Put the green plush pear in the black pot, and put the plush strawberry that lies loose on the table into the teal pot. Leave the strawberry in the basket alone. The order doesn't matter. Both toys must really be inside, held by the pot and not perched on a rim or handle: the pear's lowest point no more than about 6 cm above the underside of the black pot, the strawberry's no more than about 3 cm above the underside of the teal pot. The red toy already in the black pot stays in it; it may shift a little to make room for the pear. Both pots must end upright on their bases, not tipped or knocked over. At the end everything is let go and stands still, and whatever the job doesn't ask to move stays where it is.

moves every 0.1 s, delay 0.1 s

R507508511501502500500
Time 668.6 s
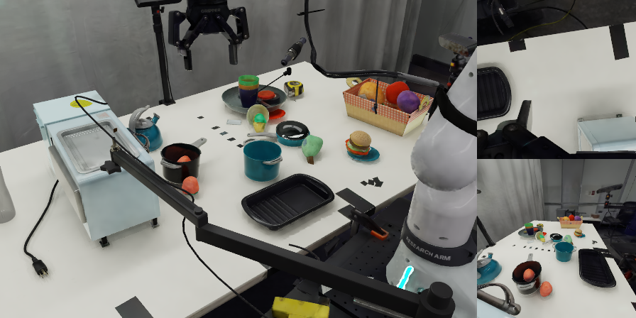C533 R486585451506597477411494455088e588515411

R513517521502503500500
R515519525503504500500
R520522530503504501500
R522523533504504501500
R525525535505504501500
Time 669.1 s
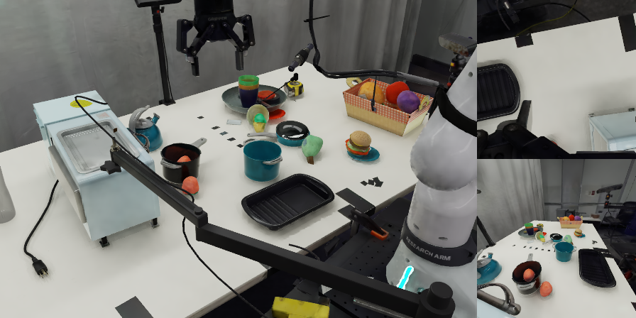C533 R490591457506597478409496459088e588515411

R521518527504503501500
R522518526504503501500
R522518528504503502500
R525521532505504502500
R521517525504503502500
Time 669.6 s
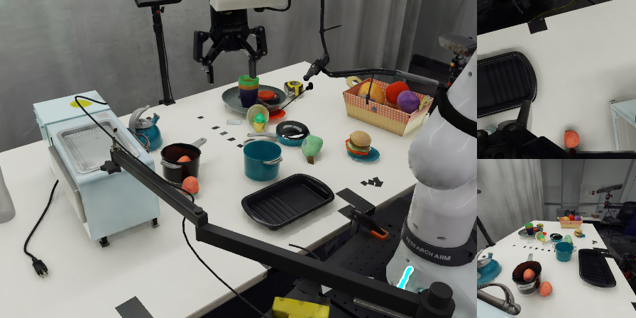C533 R496599468505598481407497464088e589515411

R522518526504503501500
R523519528505503501500
R525522533505503501500
R521517526504502501500
R521518527504502501500
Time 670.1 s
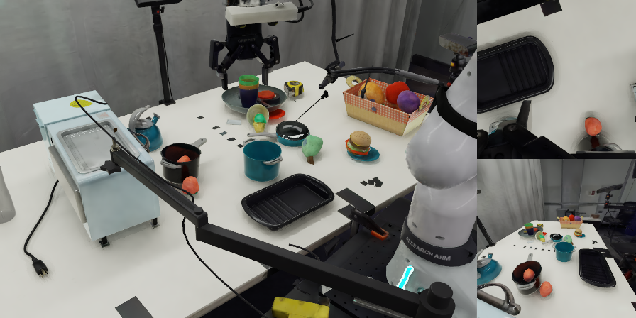C533 R503607479503599484405498469088e590515412

R521519529504503501500
R523523533505504501500
R518519527504503501500
R519521528503502500500
R519522530504502500500
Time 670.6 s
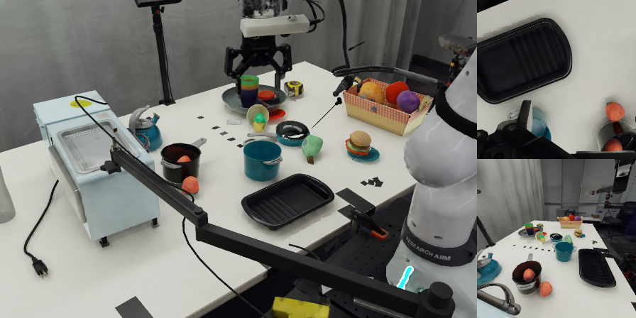C533 R510615488502599488403499474088e590515413

R522525535504503500500
R518520528503502500500
R519521529503503500500
R519522531504503500500
R521524535504503500500
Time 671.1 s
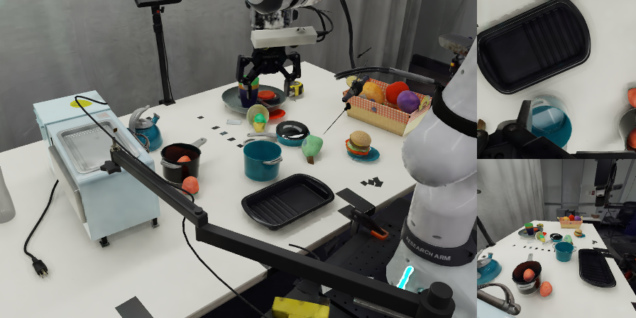C533 R517623498501600492402500479088e588515417

R517519527503502500500
R518521529503502500500
R519522531504503500500
R522525535504504500500
R519520528503502500500
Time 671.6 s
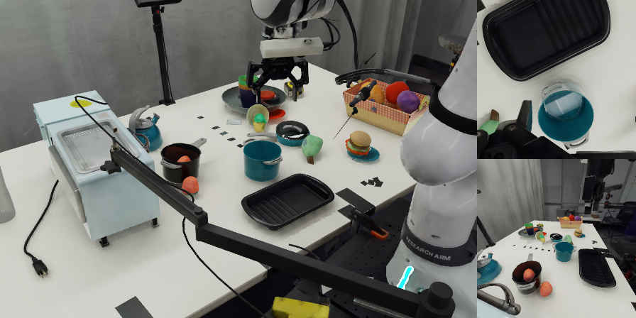C533 R523630508501600495401500485088e586516422

R519521529503502500500
R519522531504503500500
R522525535504503500500
R518520528503502500500
R519521529503502500500
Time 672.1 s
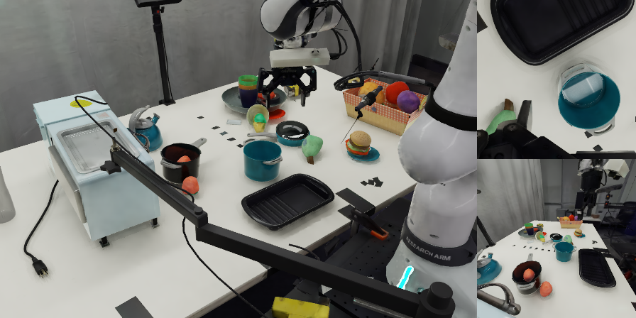C533 R530639519501600499400500490088e583517428

R519522532504503500500
R521524537504503500500
R517519530503502500500
R518520533503502499500
R518521536503503499500
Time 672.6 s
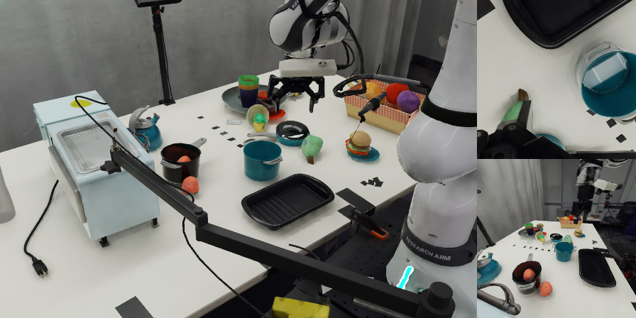C533 R537647528500600502400500496088e581519436

R520523540504503499500
R517519533503502500500
R518521534503502500500
R518522536503503500500
R520524540504504500500
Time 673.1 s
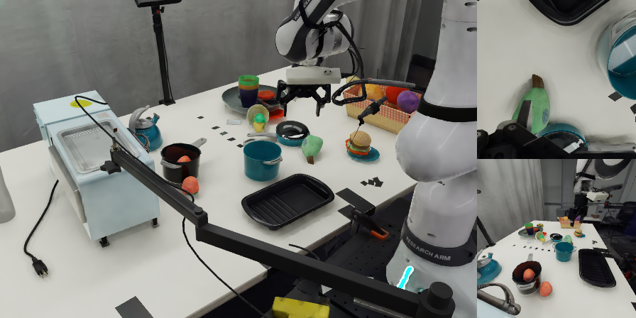C533 R544655538501600506400501501088e578522444

R515519533503502500500
R516521534503502500500
R516521535503503500500
R516521535503503501500
R515520533503503501500
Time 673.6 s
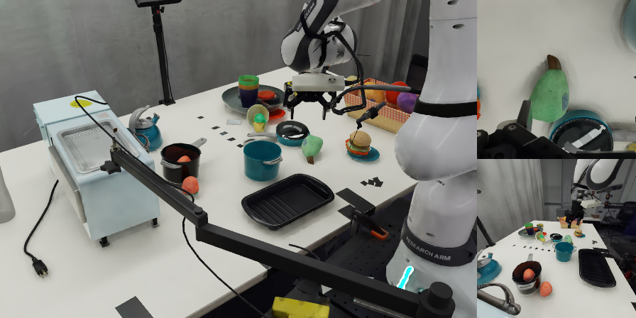C533 R550663548502600509400501506088e576527452

R513517530503502501500
R510514526502502501500
R508511522
R506508519502501501500
R505507518
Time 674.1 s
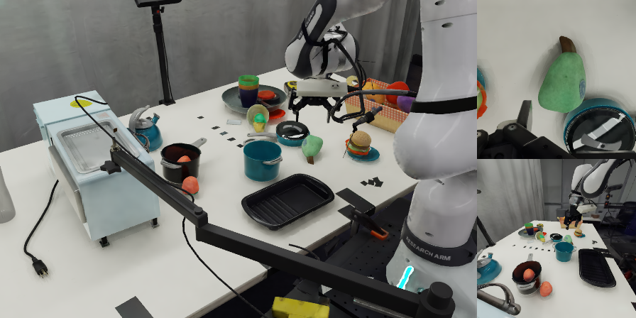C533 R555669555502599511400501510088e575531459

R505506516
R505505515501501501500
R505505515
R505505514
R504503512
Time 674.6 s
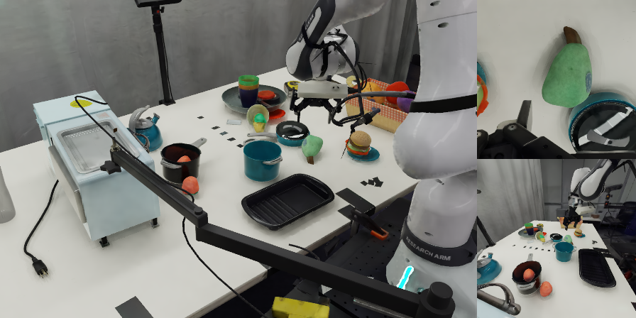C533 R557671558503599512401501511088e575533461

R503502510
R501501508
R501500507
R501499507
R501500506
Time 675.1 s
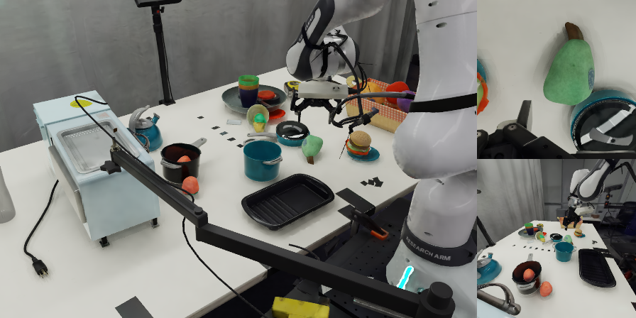C533 R557672560502599512401501512088e574534463

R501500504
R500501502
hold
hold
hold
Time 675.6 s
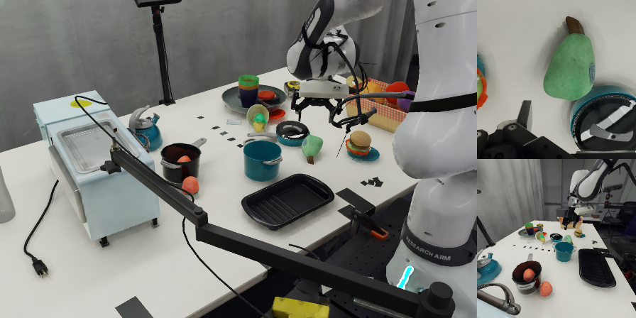C533 R557672561502599513401500511088e574535464

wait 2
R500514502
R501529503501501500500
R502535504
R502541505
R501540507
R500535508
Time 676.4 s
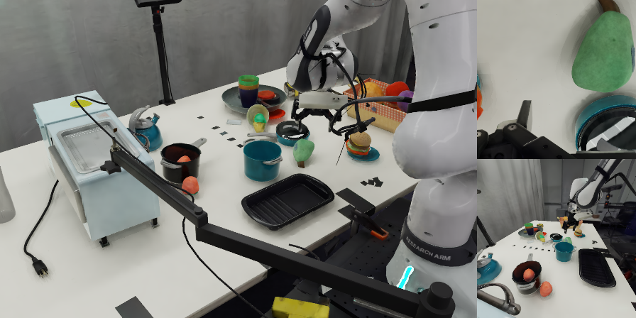C533 R558681561502599514401501512088e573540468

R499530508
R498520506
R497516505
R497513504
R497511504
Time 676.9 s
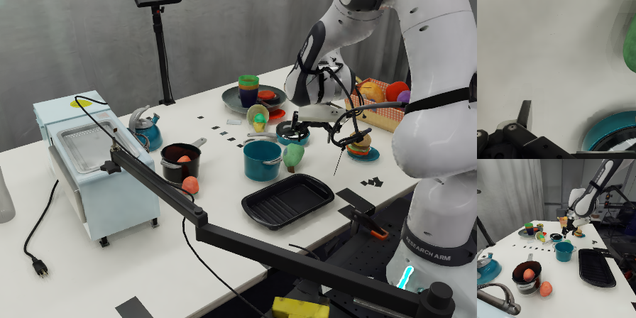C533 R559691563503599514401501512088e571546474

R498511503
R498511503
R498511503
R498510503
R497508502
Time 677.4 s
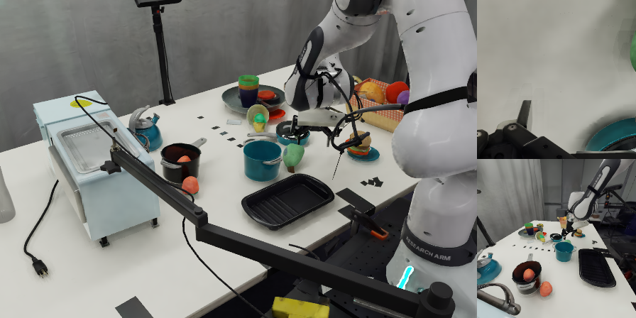C533 R559695564503599514401501512088e571549476

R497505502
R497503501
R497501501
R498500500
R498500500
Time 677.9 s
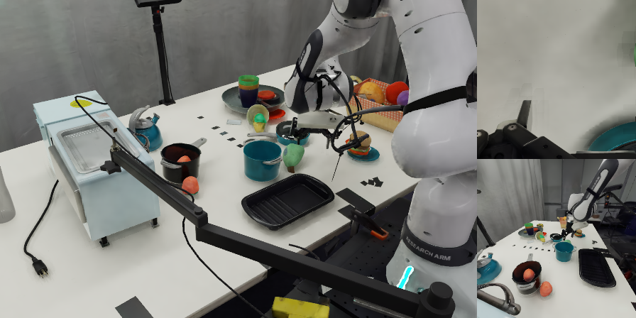C533 R559697564503599514401501512088e570551477

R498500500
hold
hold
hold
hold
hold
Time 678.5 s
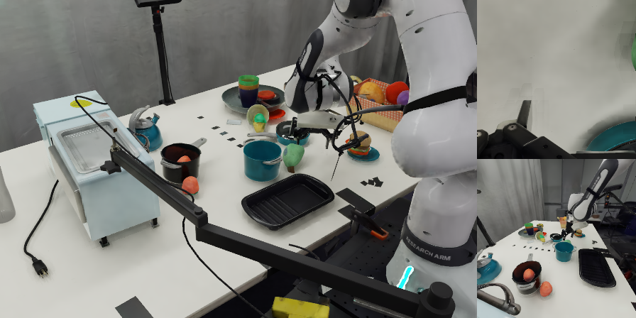C533 R558697564502599514401500512088e571550476

hold
R500483497
R499466495
R495449489498506500500
R492437480496511500500
R483444467495514500500
R475456458494515500500
R475472457494514499500
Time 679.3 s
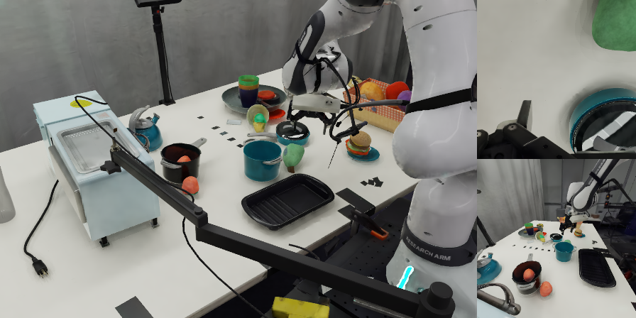C533 R554682565501599514402498519088e571543470

R475491456494513499500
R475504459495512498500
R481509464496510498500
R490519474497507498500
R498525485498505498500
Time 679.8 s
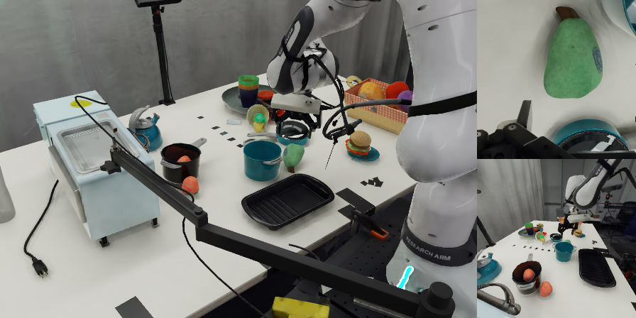C533 R541680553501600509405498530088e566539464

R504530493499504498500
R505529497500504498500
R504526499500503498500
R502521501500503499500
R500516503500503499500
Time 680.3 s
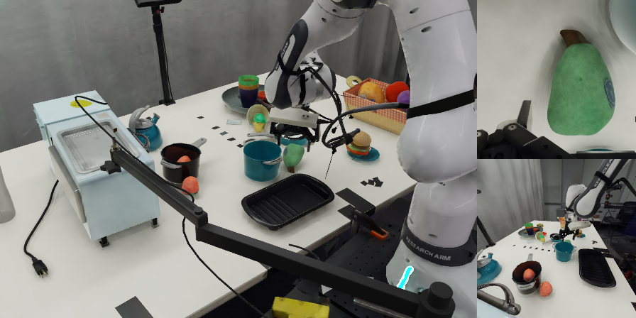C533 R542690550503600507405500532088e563543467

R499512503
R499511503
R499510502
R499511502
R500511502
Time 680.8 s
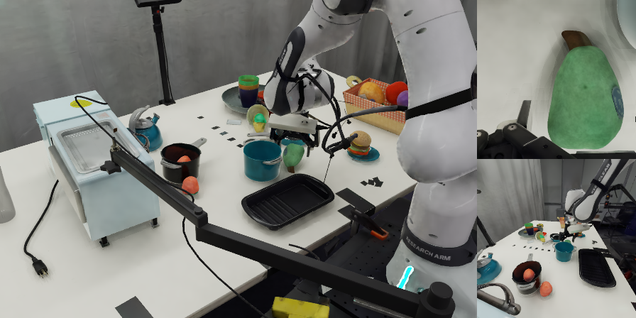C533 R542694550503600507405501533088e562546469

R500508501
R500505501
R499502501
hold
hold
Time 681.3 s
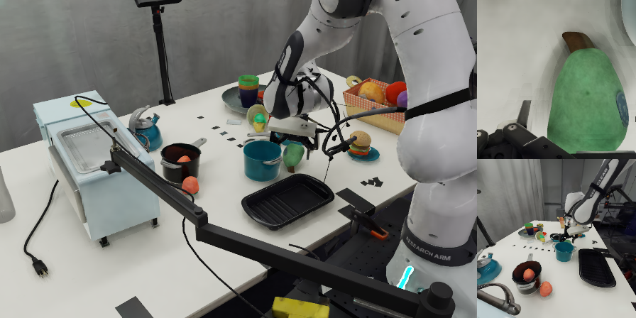C533 R542697550503600507406501533088e561548470

hold
hold
hold
hold
hold
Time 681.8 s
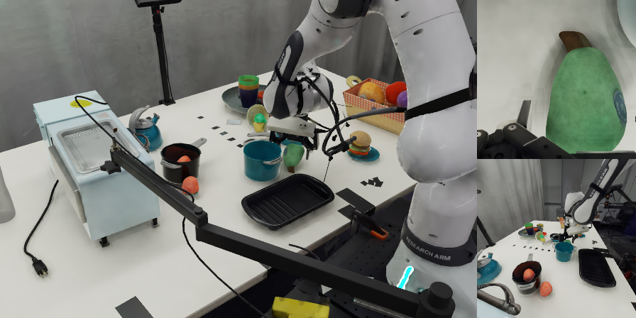C533 R542697551503600508406500535088e561548470

hold
R501500500500500500460
R501499500500500500460
R501500500500500500460
R501500500500500500460
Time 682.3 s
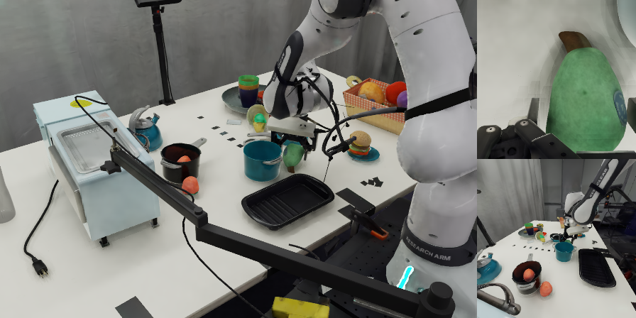C533 R542697551503600508406500535071e561548470

R501500500500500500460
R501500500500500500460
R501500499500500500460
R501500499500500500460
R500486498500500500460
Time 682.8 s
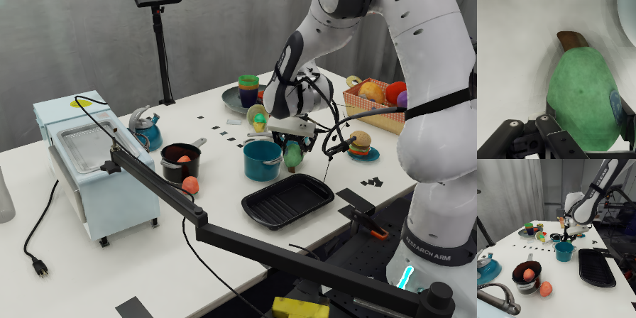C533 R542697551503600508406500535051e561547470

R499473497
R499451495
R499432491
R500423486498495498490
R499422481497491497490
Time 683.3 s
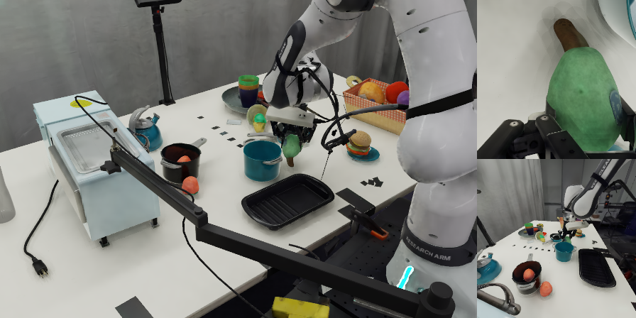C533 R540687553502600509406499535051e563543467

R494433477496484497490
R489445476495478496490
R481460475494474496490
R473471476494473496490
R465481479494472495490
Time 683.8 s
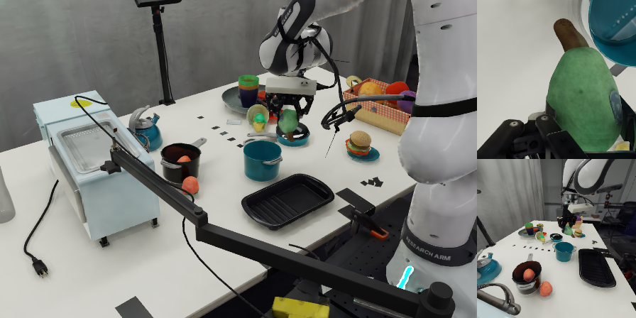C533 R535665549503600506401502515051e568532456

R461487482494472495490
R459492485494471495490
R459496488494471495490
R459499490494471495490
R459501492494472495490
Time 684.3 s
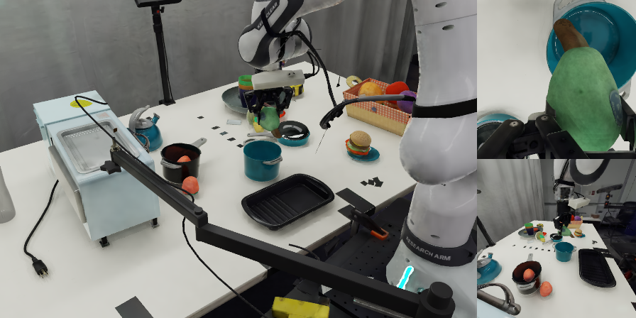C533 R519661543505600502402505481051e565532455

R459501493494472495490
R458501493495472494490
R458501494495471494490
R457501494495471494490
R457501494495471495490
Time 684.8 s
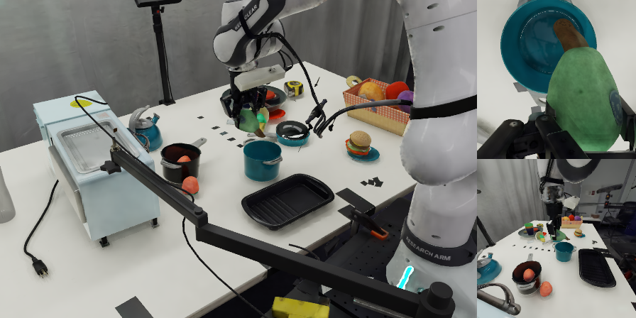C533 R503661539508600498414506449051e559536457

R457500494495471495490
R457500494495471495490
R457500495495472494490
R456500495495472494490
R456501495495472494490
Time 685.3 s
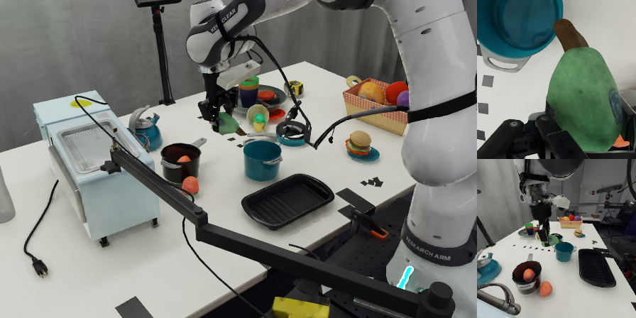C533 R487661536513599496437505423051e553543460

R455501495495471495490
R455501495495471495490
R457501496496473495490
R461501497496476495490
R467501498497479495490
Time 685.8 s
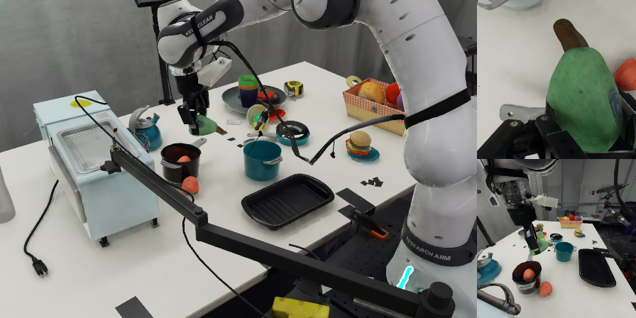C533 R471661532517598496465502406051e545552463

R478501500498485496490
R481500501499489497490
R484499501499491497490
R485498499499492497490
R485498498500493497490
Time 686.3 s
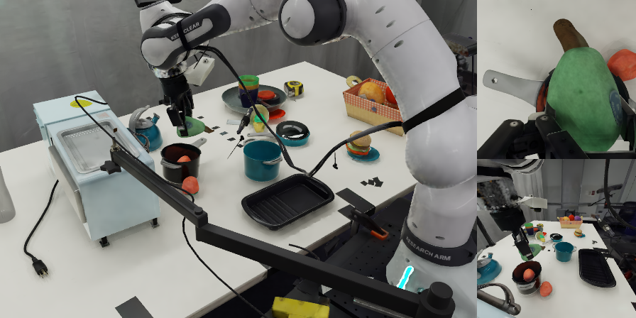C533 R463662532519598496479500402051e540560464

R486499497500493497490
R487499497500494497490
R487499497500494497490
R488498497500494497490
R491498498500495497490
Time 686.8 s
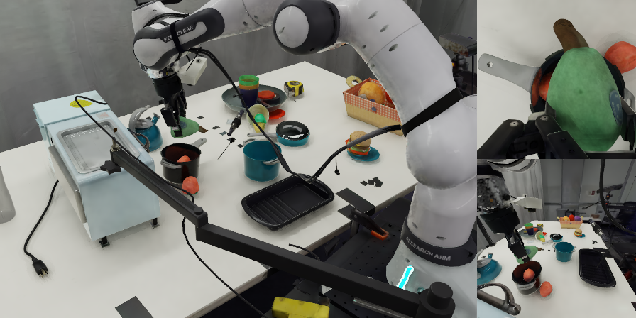C533 R459662532520598496483499401051e537564464

R494498498500495497490
R496498498500496497490
R498498498500496497490
R498498498501497498490
R498498497501497498490
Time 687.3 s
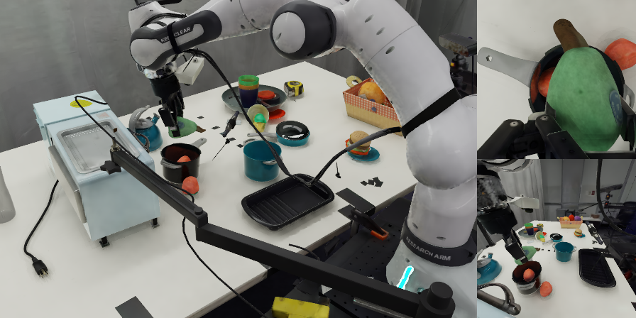C533 R457662532521598496485499401051e536566464

R498498497501497498490
R499499498
hold
R501500502
R502500503
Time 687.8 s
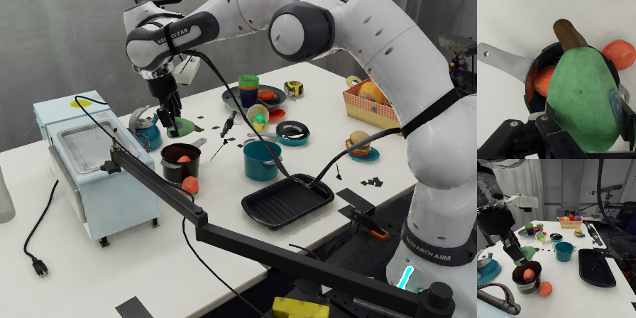C533 R456662530522597497488500401051e535567463

R502500502
hold
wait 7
R500515498
R500527497
R500528497
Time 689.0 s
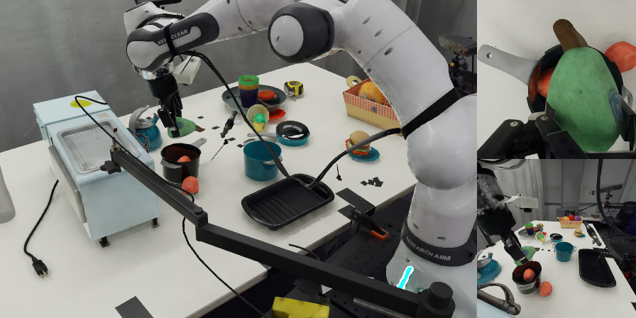C533 R457663531523597497488500401051e535568463

R499532499
R497530500
R497527501
R497524501
R497517501
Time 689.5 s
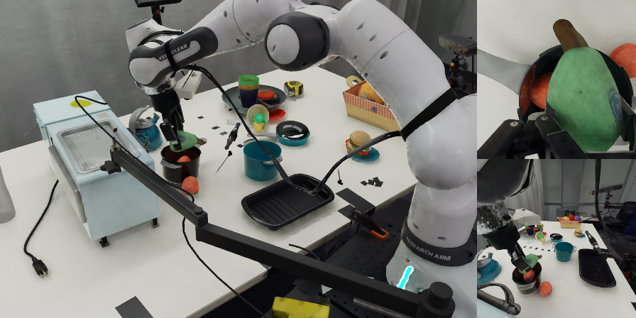C533 R458673530524597496488499401051e534572464

R496514502
R496512502
R496512502
R496513502
R496514502
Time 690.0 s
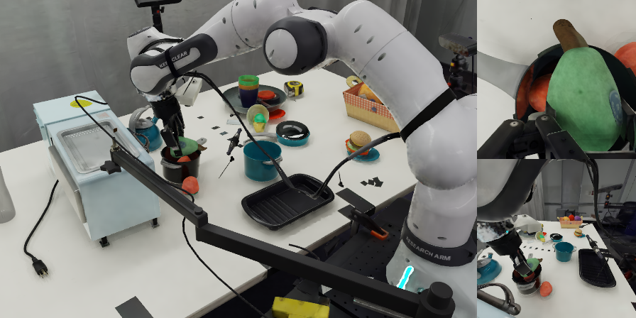C533 R458677530524597496489498401051e533574465

R496513502
R496510503
R496507503
R496504503
R496503503
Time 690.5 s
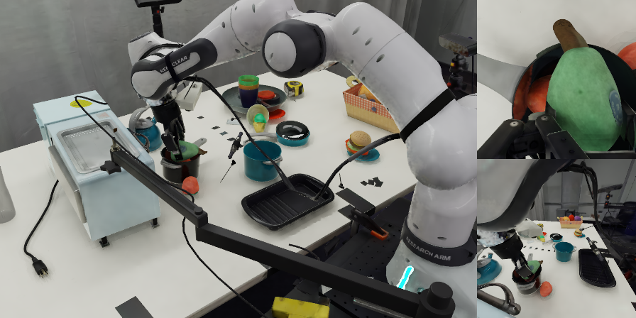C533 R458680529524597496489498401051e533575465

R496503503
R496503503
R497503502
R499502501
hold
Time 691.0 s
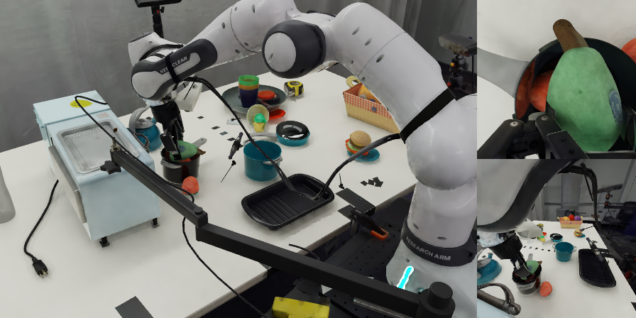C533 R457681530523597497488500401051e533575465

hold
hold
hold
hold
hold
R500499499499500500519
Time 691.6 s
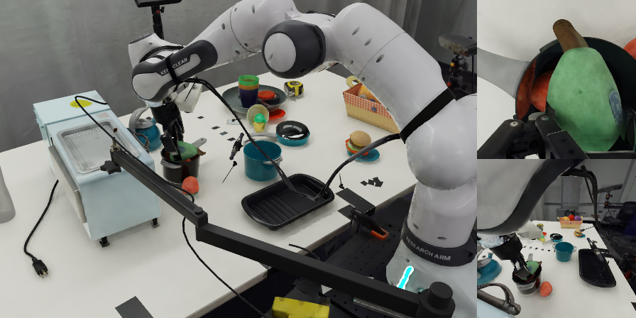C533 R457681530523597497488500401051e533575465

R500499499499500500519
R500499499499500500519
R500499499499500500513
R500499499499500500505
hold
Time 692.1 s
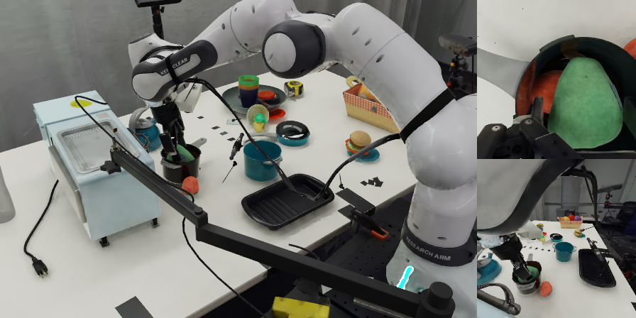C533 R457681530523597497488500401070e533575465

hold
hold
hold
hold
hold
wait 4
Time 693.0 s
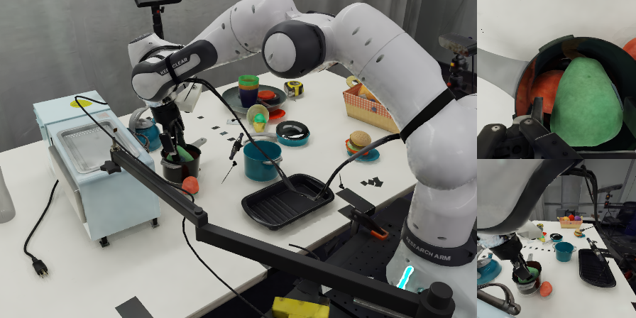C533 R457681530523597497488500401071e533575465

hold
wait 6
R500486500
R500471501
R502461497502506503500
R505455492504512507500
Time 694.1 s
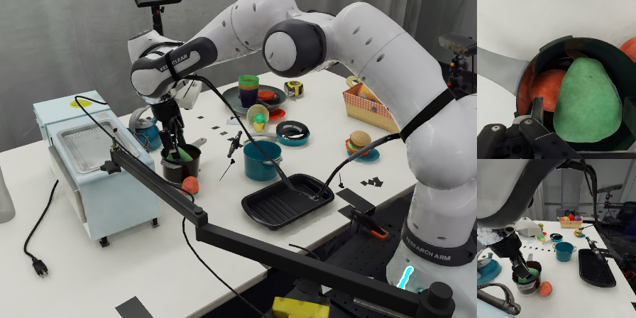C533 R456678531522597496487499401071e534573465

R514464480505518509500
R522475470507521511500
R530488461507522512500
R536496455507523512500
R539499452507524512500
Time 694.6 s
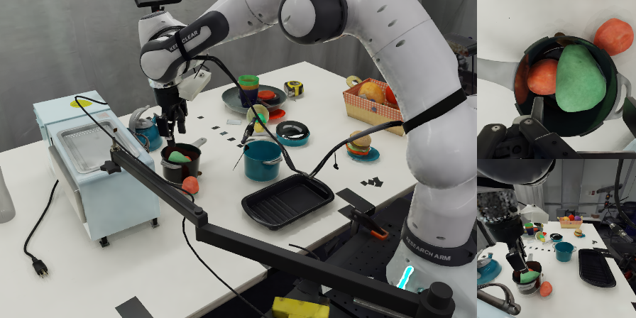C533 R457667526509600499467502406071e540556461

R540500452507524512500
R538506455508524512500
R536511459508524512500
R529521469508524513500
R521527478508524513500
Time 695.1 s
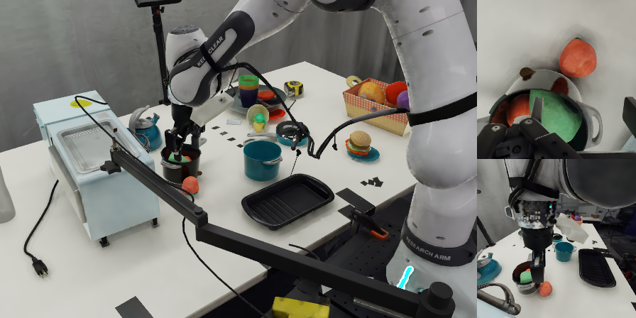C533 R464671512495600506442502419071e548541454

R512534488506518509500
R506535494505511506500
R500533500504506503500
R497530503503503502500
R497522504503502502500
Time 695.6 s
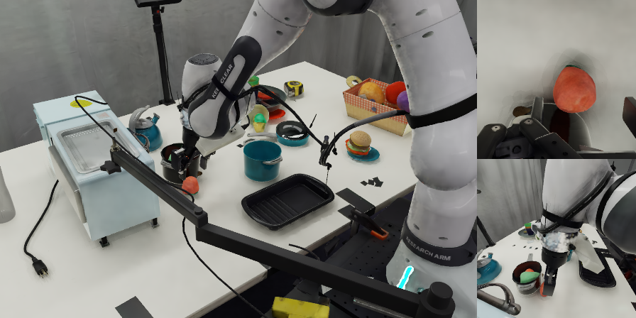C533 R467683508488599511429499430071e546542452

R495518506503501502500
R495515507503501502500
R495514506503501501500
R495513506503501501500
R495513505503501501500
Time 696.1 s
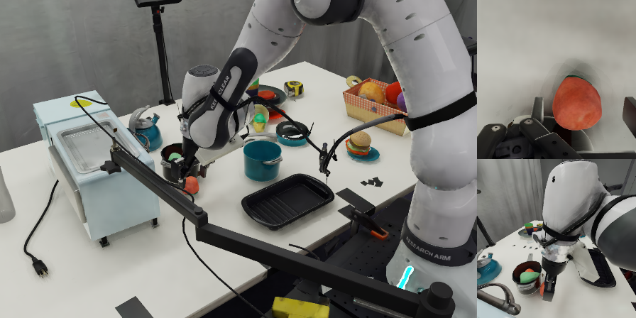C533 R467690508487599511429499430071e543546454

R496512505504501501500
R496512505504501501500
R496511505504501501500
R497508504503501501500
R498505505503501501500
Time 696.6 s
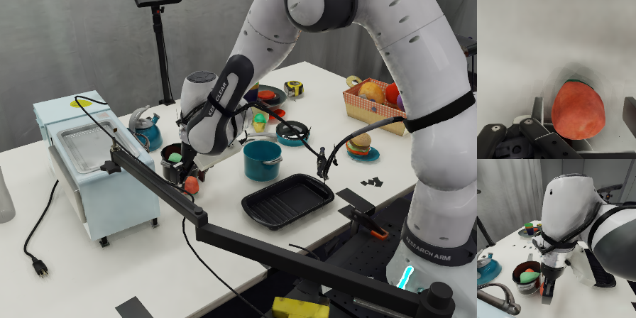C533 R466694508488599511428499430071e541549455

R498503505503501502500
R499502504503501502500
R499502504503501501500
R500502503503501501500
R500502502
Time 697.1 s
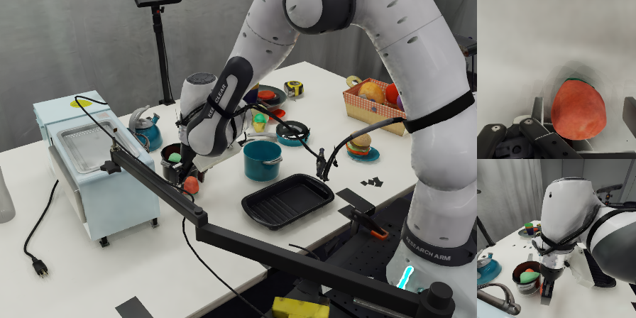C533 R465694509487598512428499431071e540550455

hold
hold
hold
R502499499
R502499500
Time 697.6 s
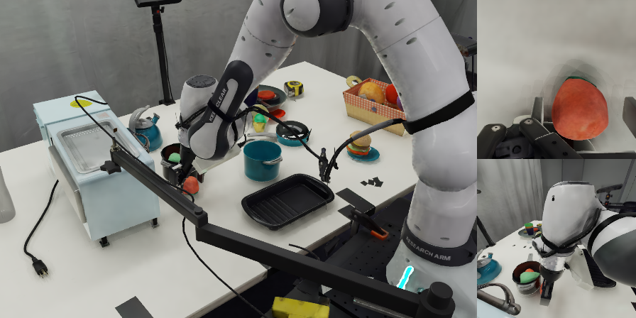C533 R464695510487598514428500431071e539551455

R502499500
R502499499
R502499499
R501498499
R501498499
R501498500
R501498500
R501498500500499500460
R501498500500499500460
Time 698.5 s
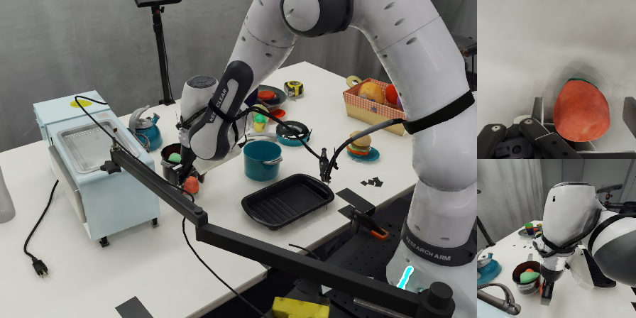C533 R465695510487598514428500431069e539551455

R501498500500500500460
R501498500500500500460
R501499500500500500460
R501499500500500500460
R500500500500500500467
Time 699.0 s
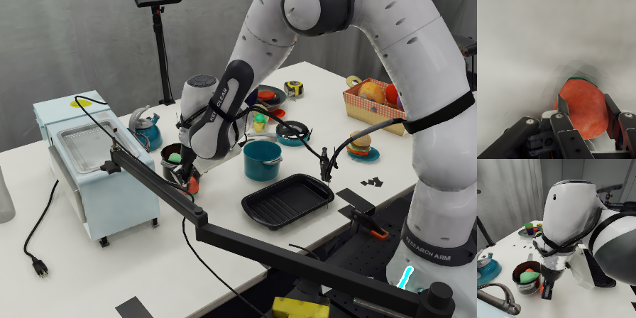C533 R465695510487598514428500431033e539550455

R500500500500500500467
R502487499500500500467
R505474497
R514454498
R523440499
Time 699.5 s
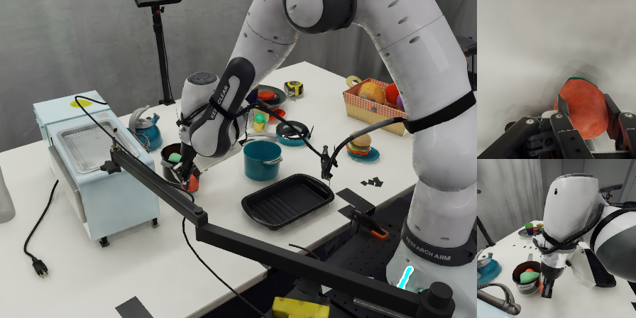C533 R465691510486598515428500431033e541548454

R540437505497499497490
R553440510494499495490
R556456514493499494490
R553471515492499494490
R546484513492499495490
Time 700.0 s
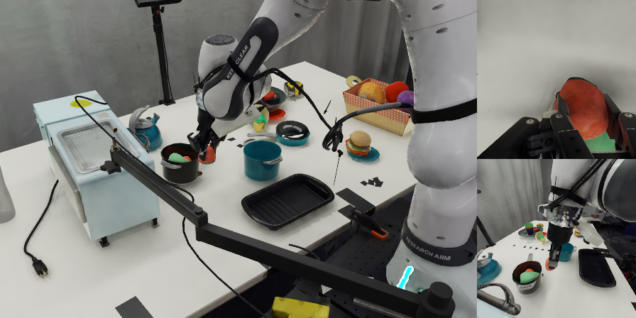C533 R480671516489598514427502431033e555534450

R529493505493499496490
R527496506493499497490
R527497509493499497490
R533495514493499497490
R526495512494500497490
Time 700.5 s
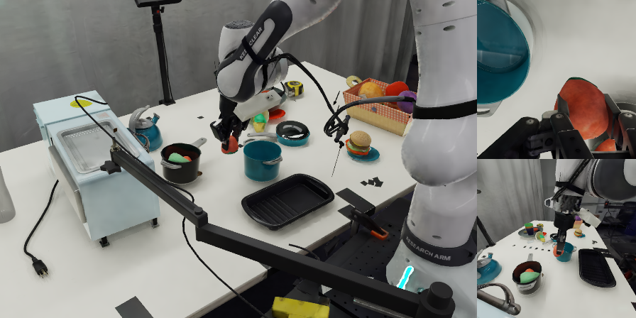C533 R494668523494599509428502431033e561531451

R526493513494500497490
R525493513494499497490
R525493515493499498490
R523493516494499498490
R520494515495500499490
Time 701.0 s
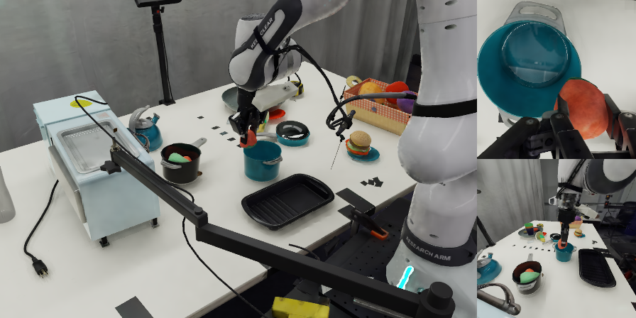C533 R507667529498600505428502431033e566530452

R515495512495500499490
R510496509495500499490
R507496507496499499490
R504496506496499500490
R503496506496499500490
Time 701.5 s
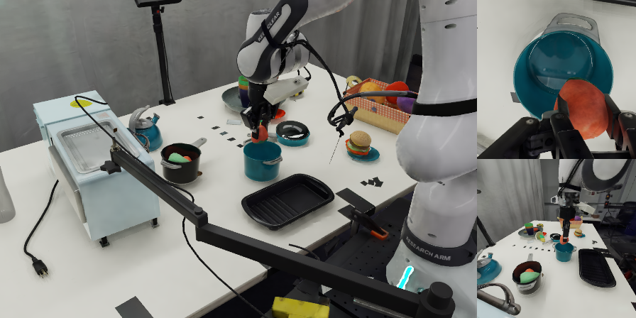C533 R514666533500600503428502431033e568530453

R503496506496500500490
R503496506496500500490
R503497505496500500490
R500497504497500500490
R498497502497500501490
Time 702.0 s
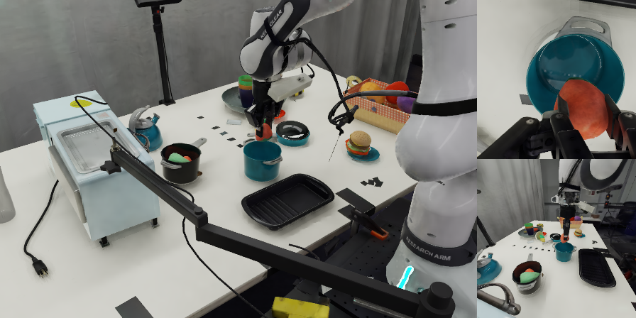C533 R517665535501600502428502431033e569530454

R496498501497499501490
R496498501497499501490
R496498501497499501490
R496498501497500501490
R496498501
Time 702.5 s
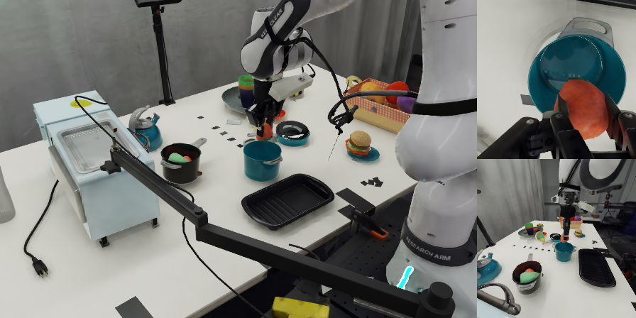C533 R518665535501600502428502431033e569530454

R497499501
R497501501
R498502500
R498503500
R498503500
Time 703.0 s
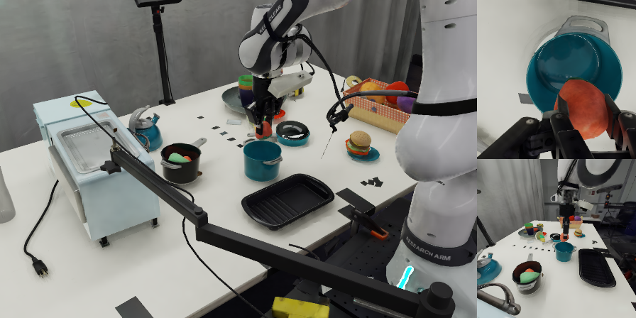C533 R517664536500600500428500431033e569530454

R498503500
R499502500
R499501501
hold
hold
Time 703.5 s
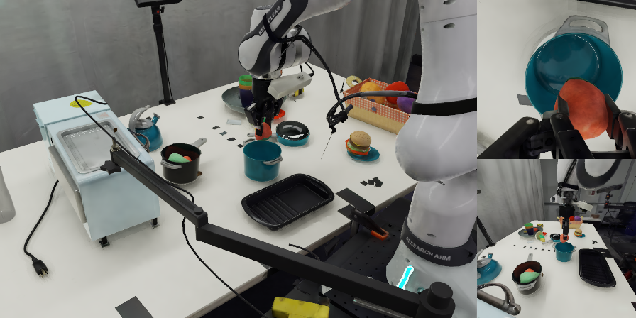C533 R517665535500600500428500431033e568531455

hold
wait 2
R500515499
R500530499
R500535499
R499541501
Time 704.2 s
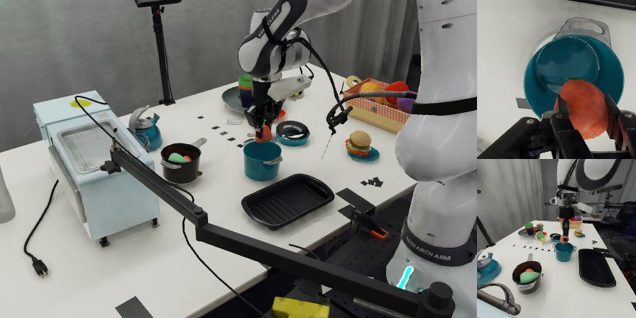C533 R517668535501600499428499431033e568532456

R499539502
R499535503
R499529505
R499521506
R499516507
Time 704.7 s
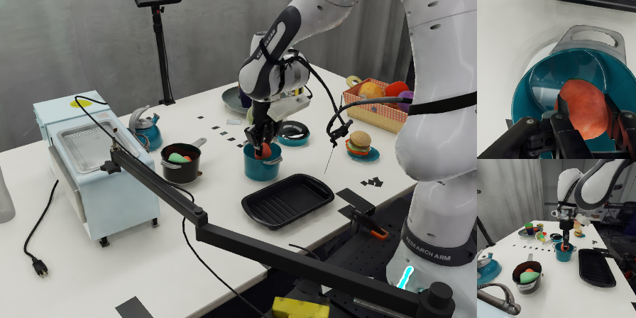C533 R517682534500600497428498431033e565538462

R499513507
R500512506
R500512506
R501512505
R501511505
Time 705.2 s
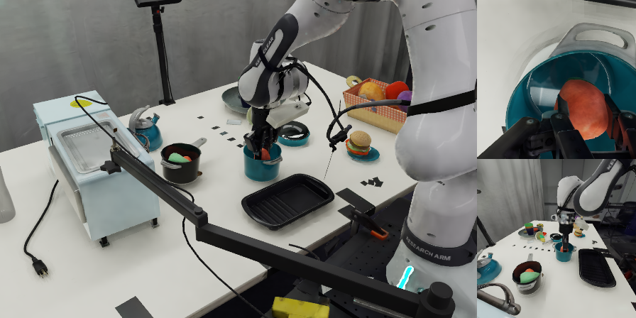C533 R517686534500600497428498431033e563540465

R501511506
R501508506
R501505506
R501503506
R501501506
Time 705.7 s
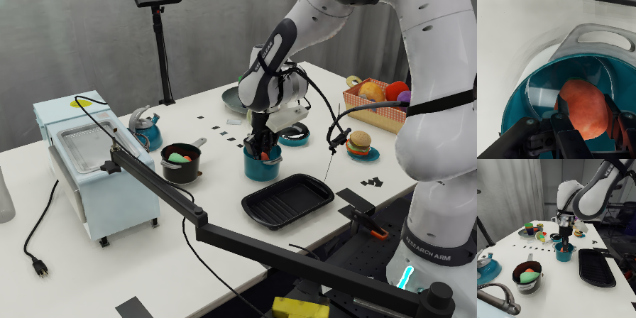C533 R516689534500600497428498431033e563542466

R502501505
R502501503
hold
hold
hold
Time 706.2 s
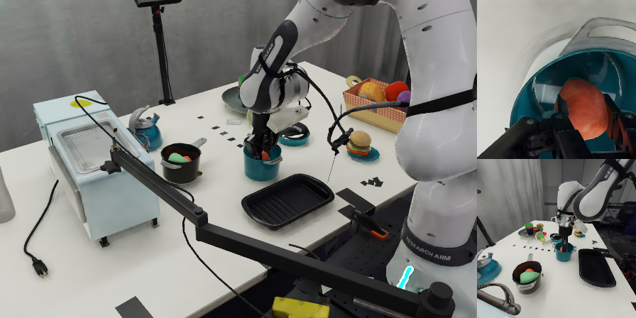C533 R517690536500600500428499431033e562543466

R499500498
hold
hold
hold
hold
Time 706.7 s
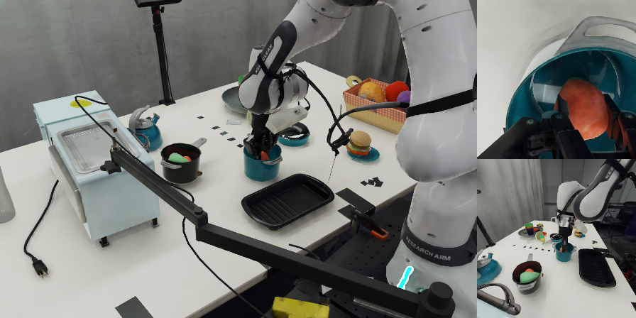C533 R516690535500600500428500431033e562543466

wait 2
R501499499500500500526
R501499499500500500526
R501499499500500500526
R501499499500500500518
R501499499500500500510
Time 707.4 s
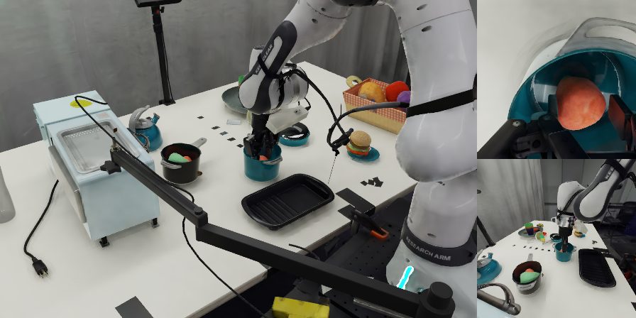C533 R517690535500600500428500431052e562543466

hold
hold
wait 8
R500486500
R500473500
R500455499
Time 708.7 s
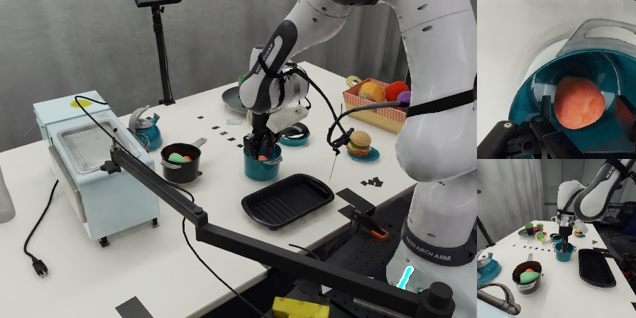C533 R517688536500600501428500431058e563541465

R501441497
R502439494
R502441493497500499500
R502461491497500499500
R501480490496500500500
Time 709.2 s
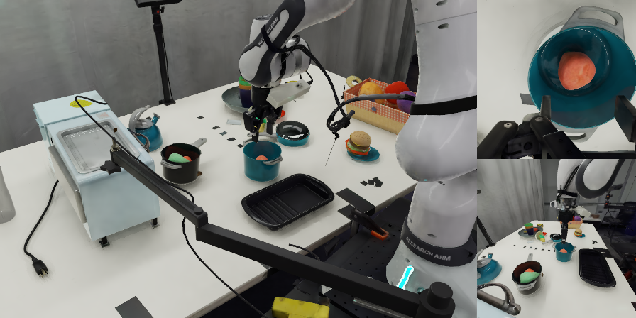C533 R517669538500600503428502431058e567533457

R500495490496500500500
R499503491496500500500
R498504493496500500500
R497502495496500500500
R497501497497500500500
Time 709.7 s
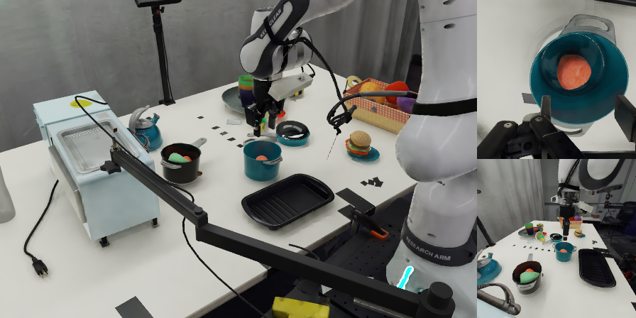C533 R518665536501600502428502431058e568530454

R497501499
R498500502
R498500503
R499500504
R499502503
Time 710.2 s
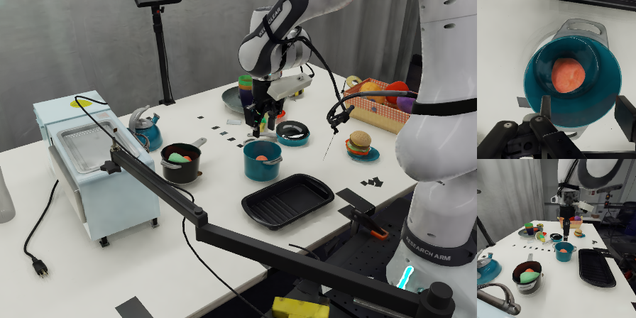C533 R517665535501600500427500431058e568530454

R499502502
R499503501
R499502500
hold
hold
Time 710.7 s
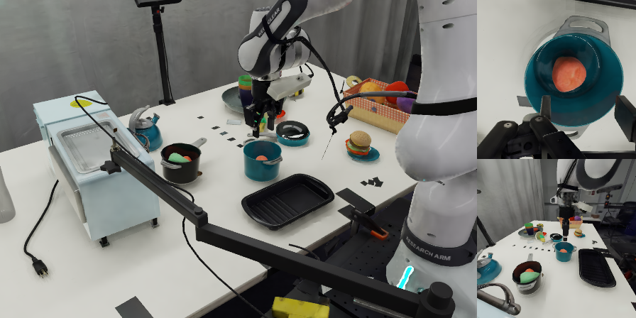C533 R517666535501600499428500431058e568531455

hold
hold
hold
hold
hold
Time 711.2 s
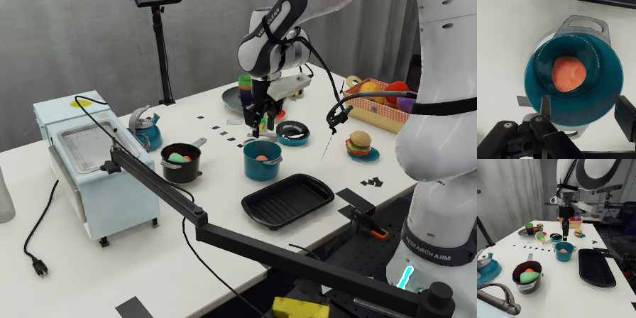C533 R517666535501600499428500431058e568531455

hold
hold
hold
hold
hold
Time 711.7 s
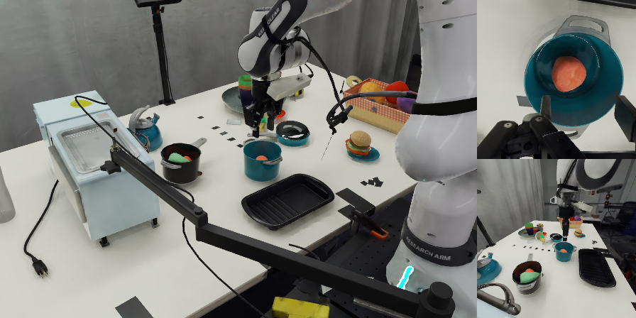C533 R517666535501600499428500431058e568531455

hold
hold
hold
hold
hold
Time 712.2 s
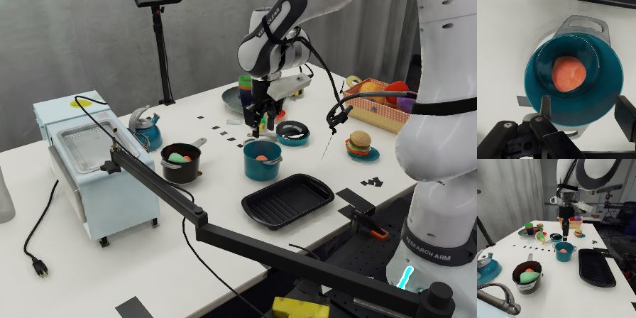C533 R517666535501600499428500431058e568531455

done
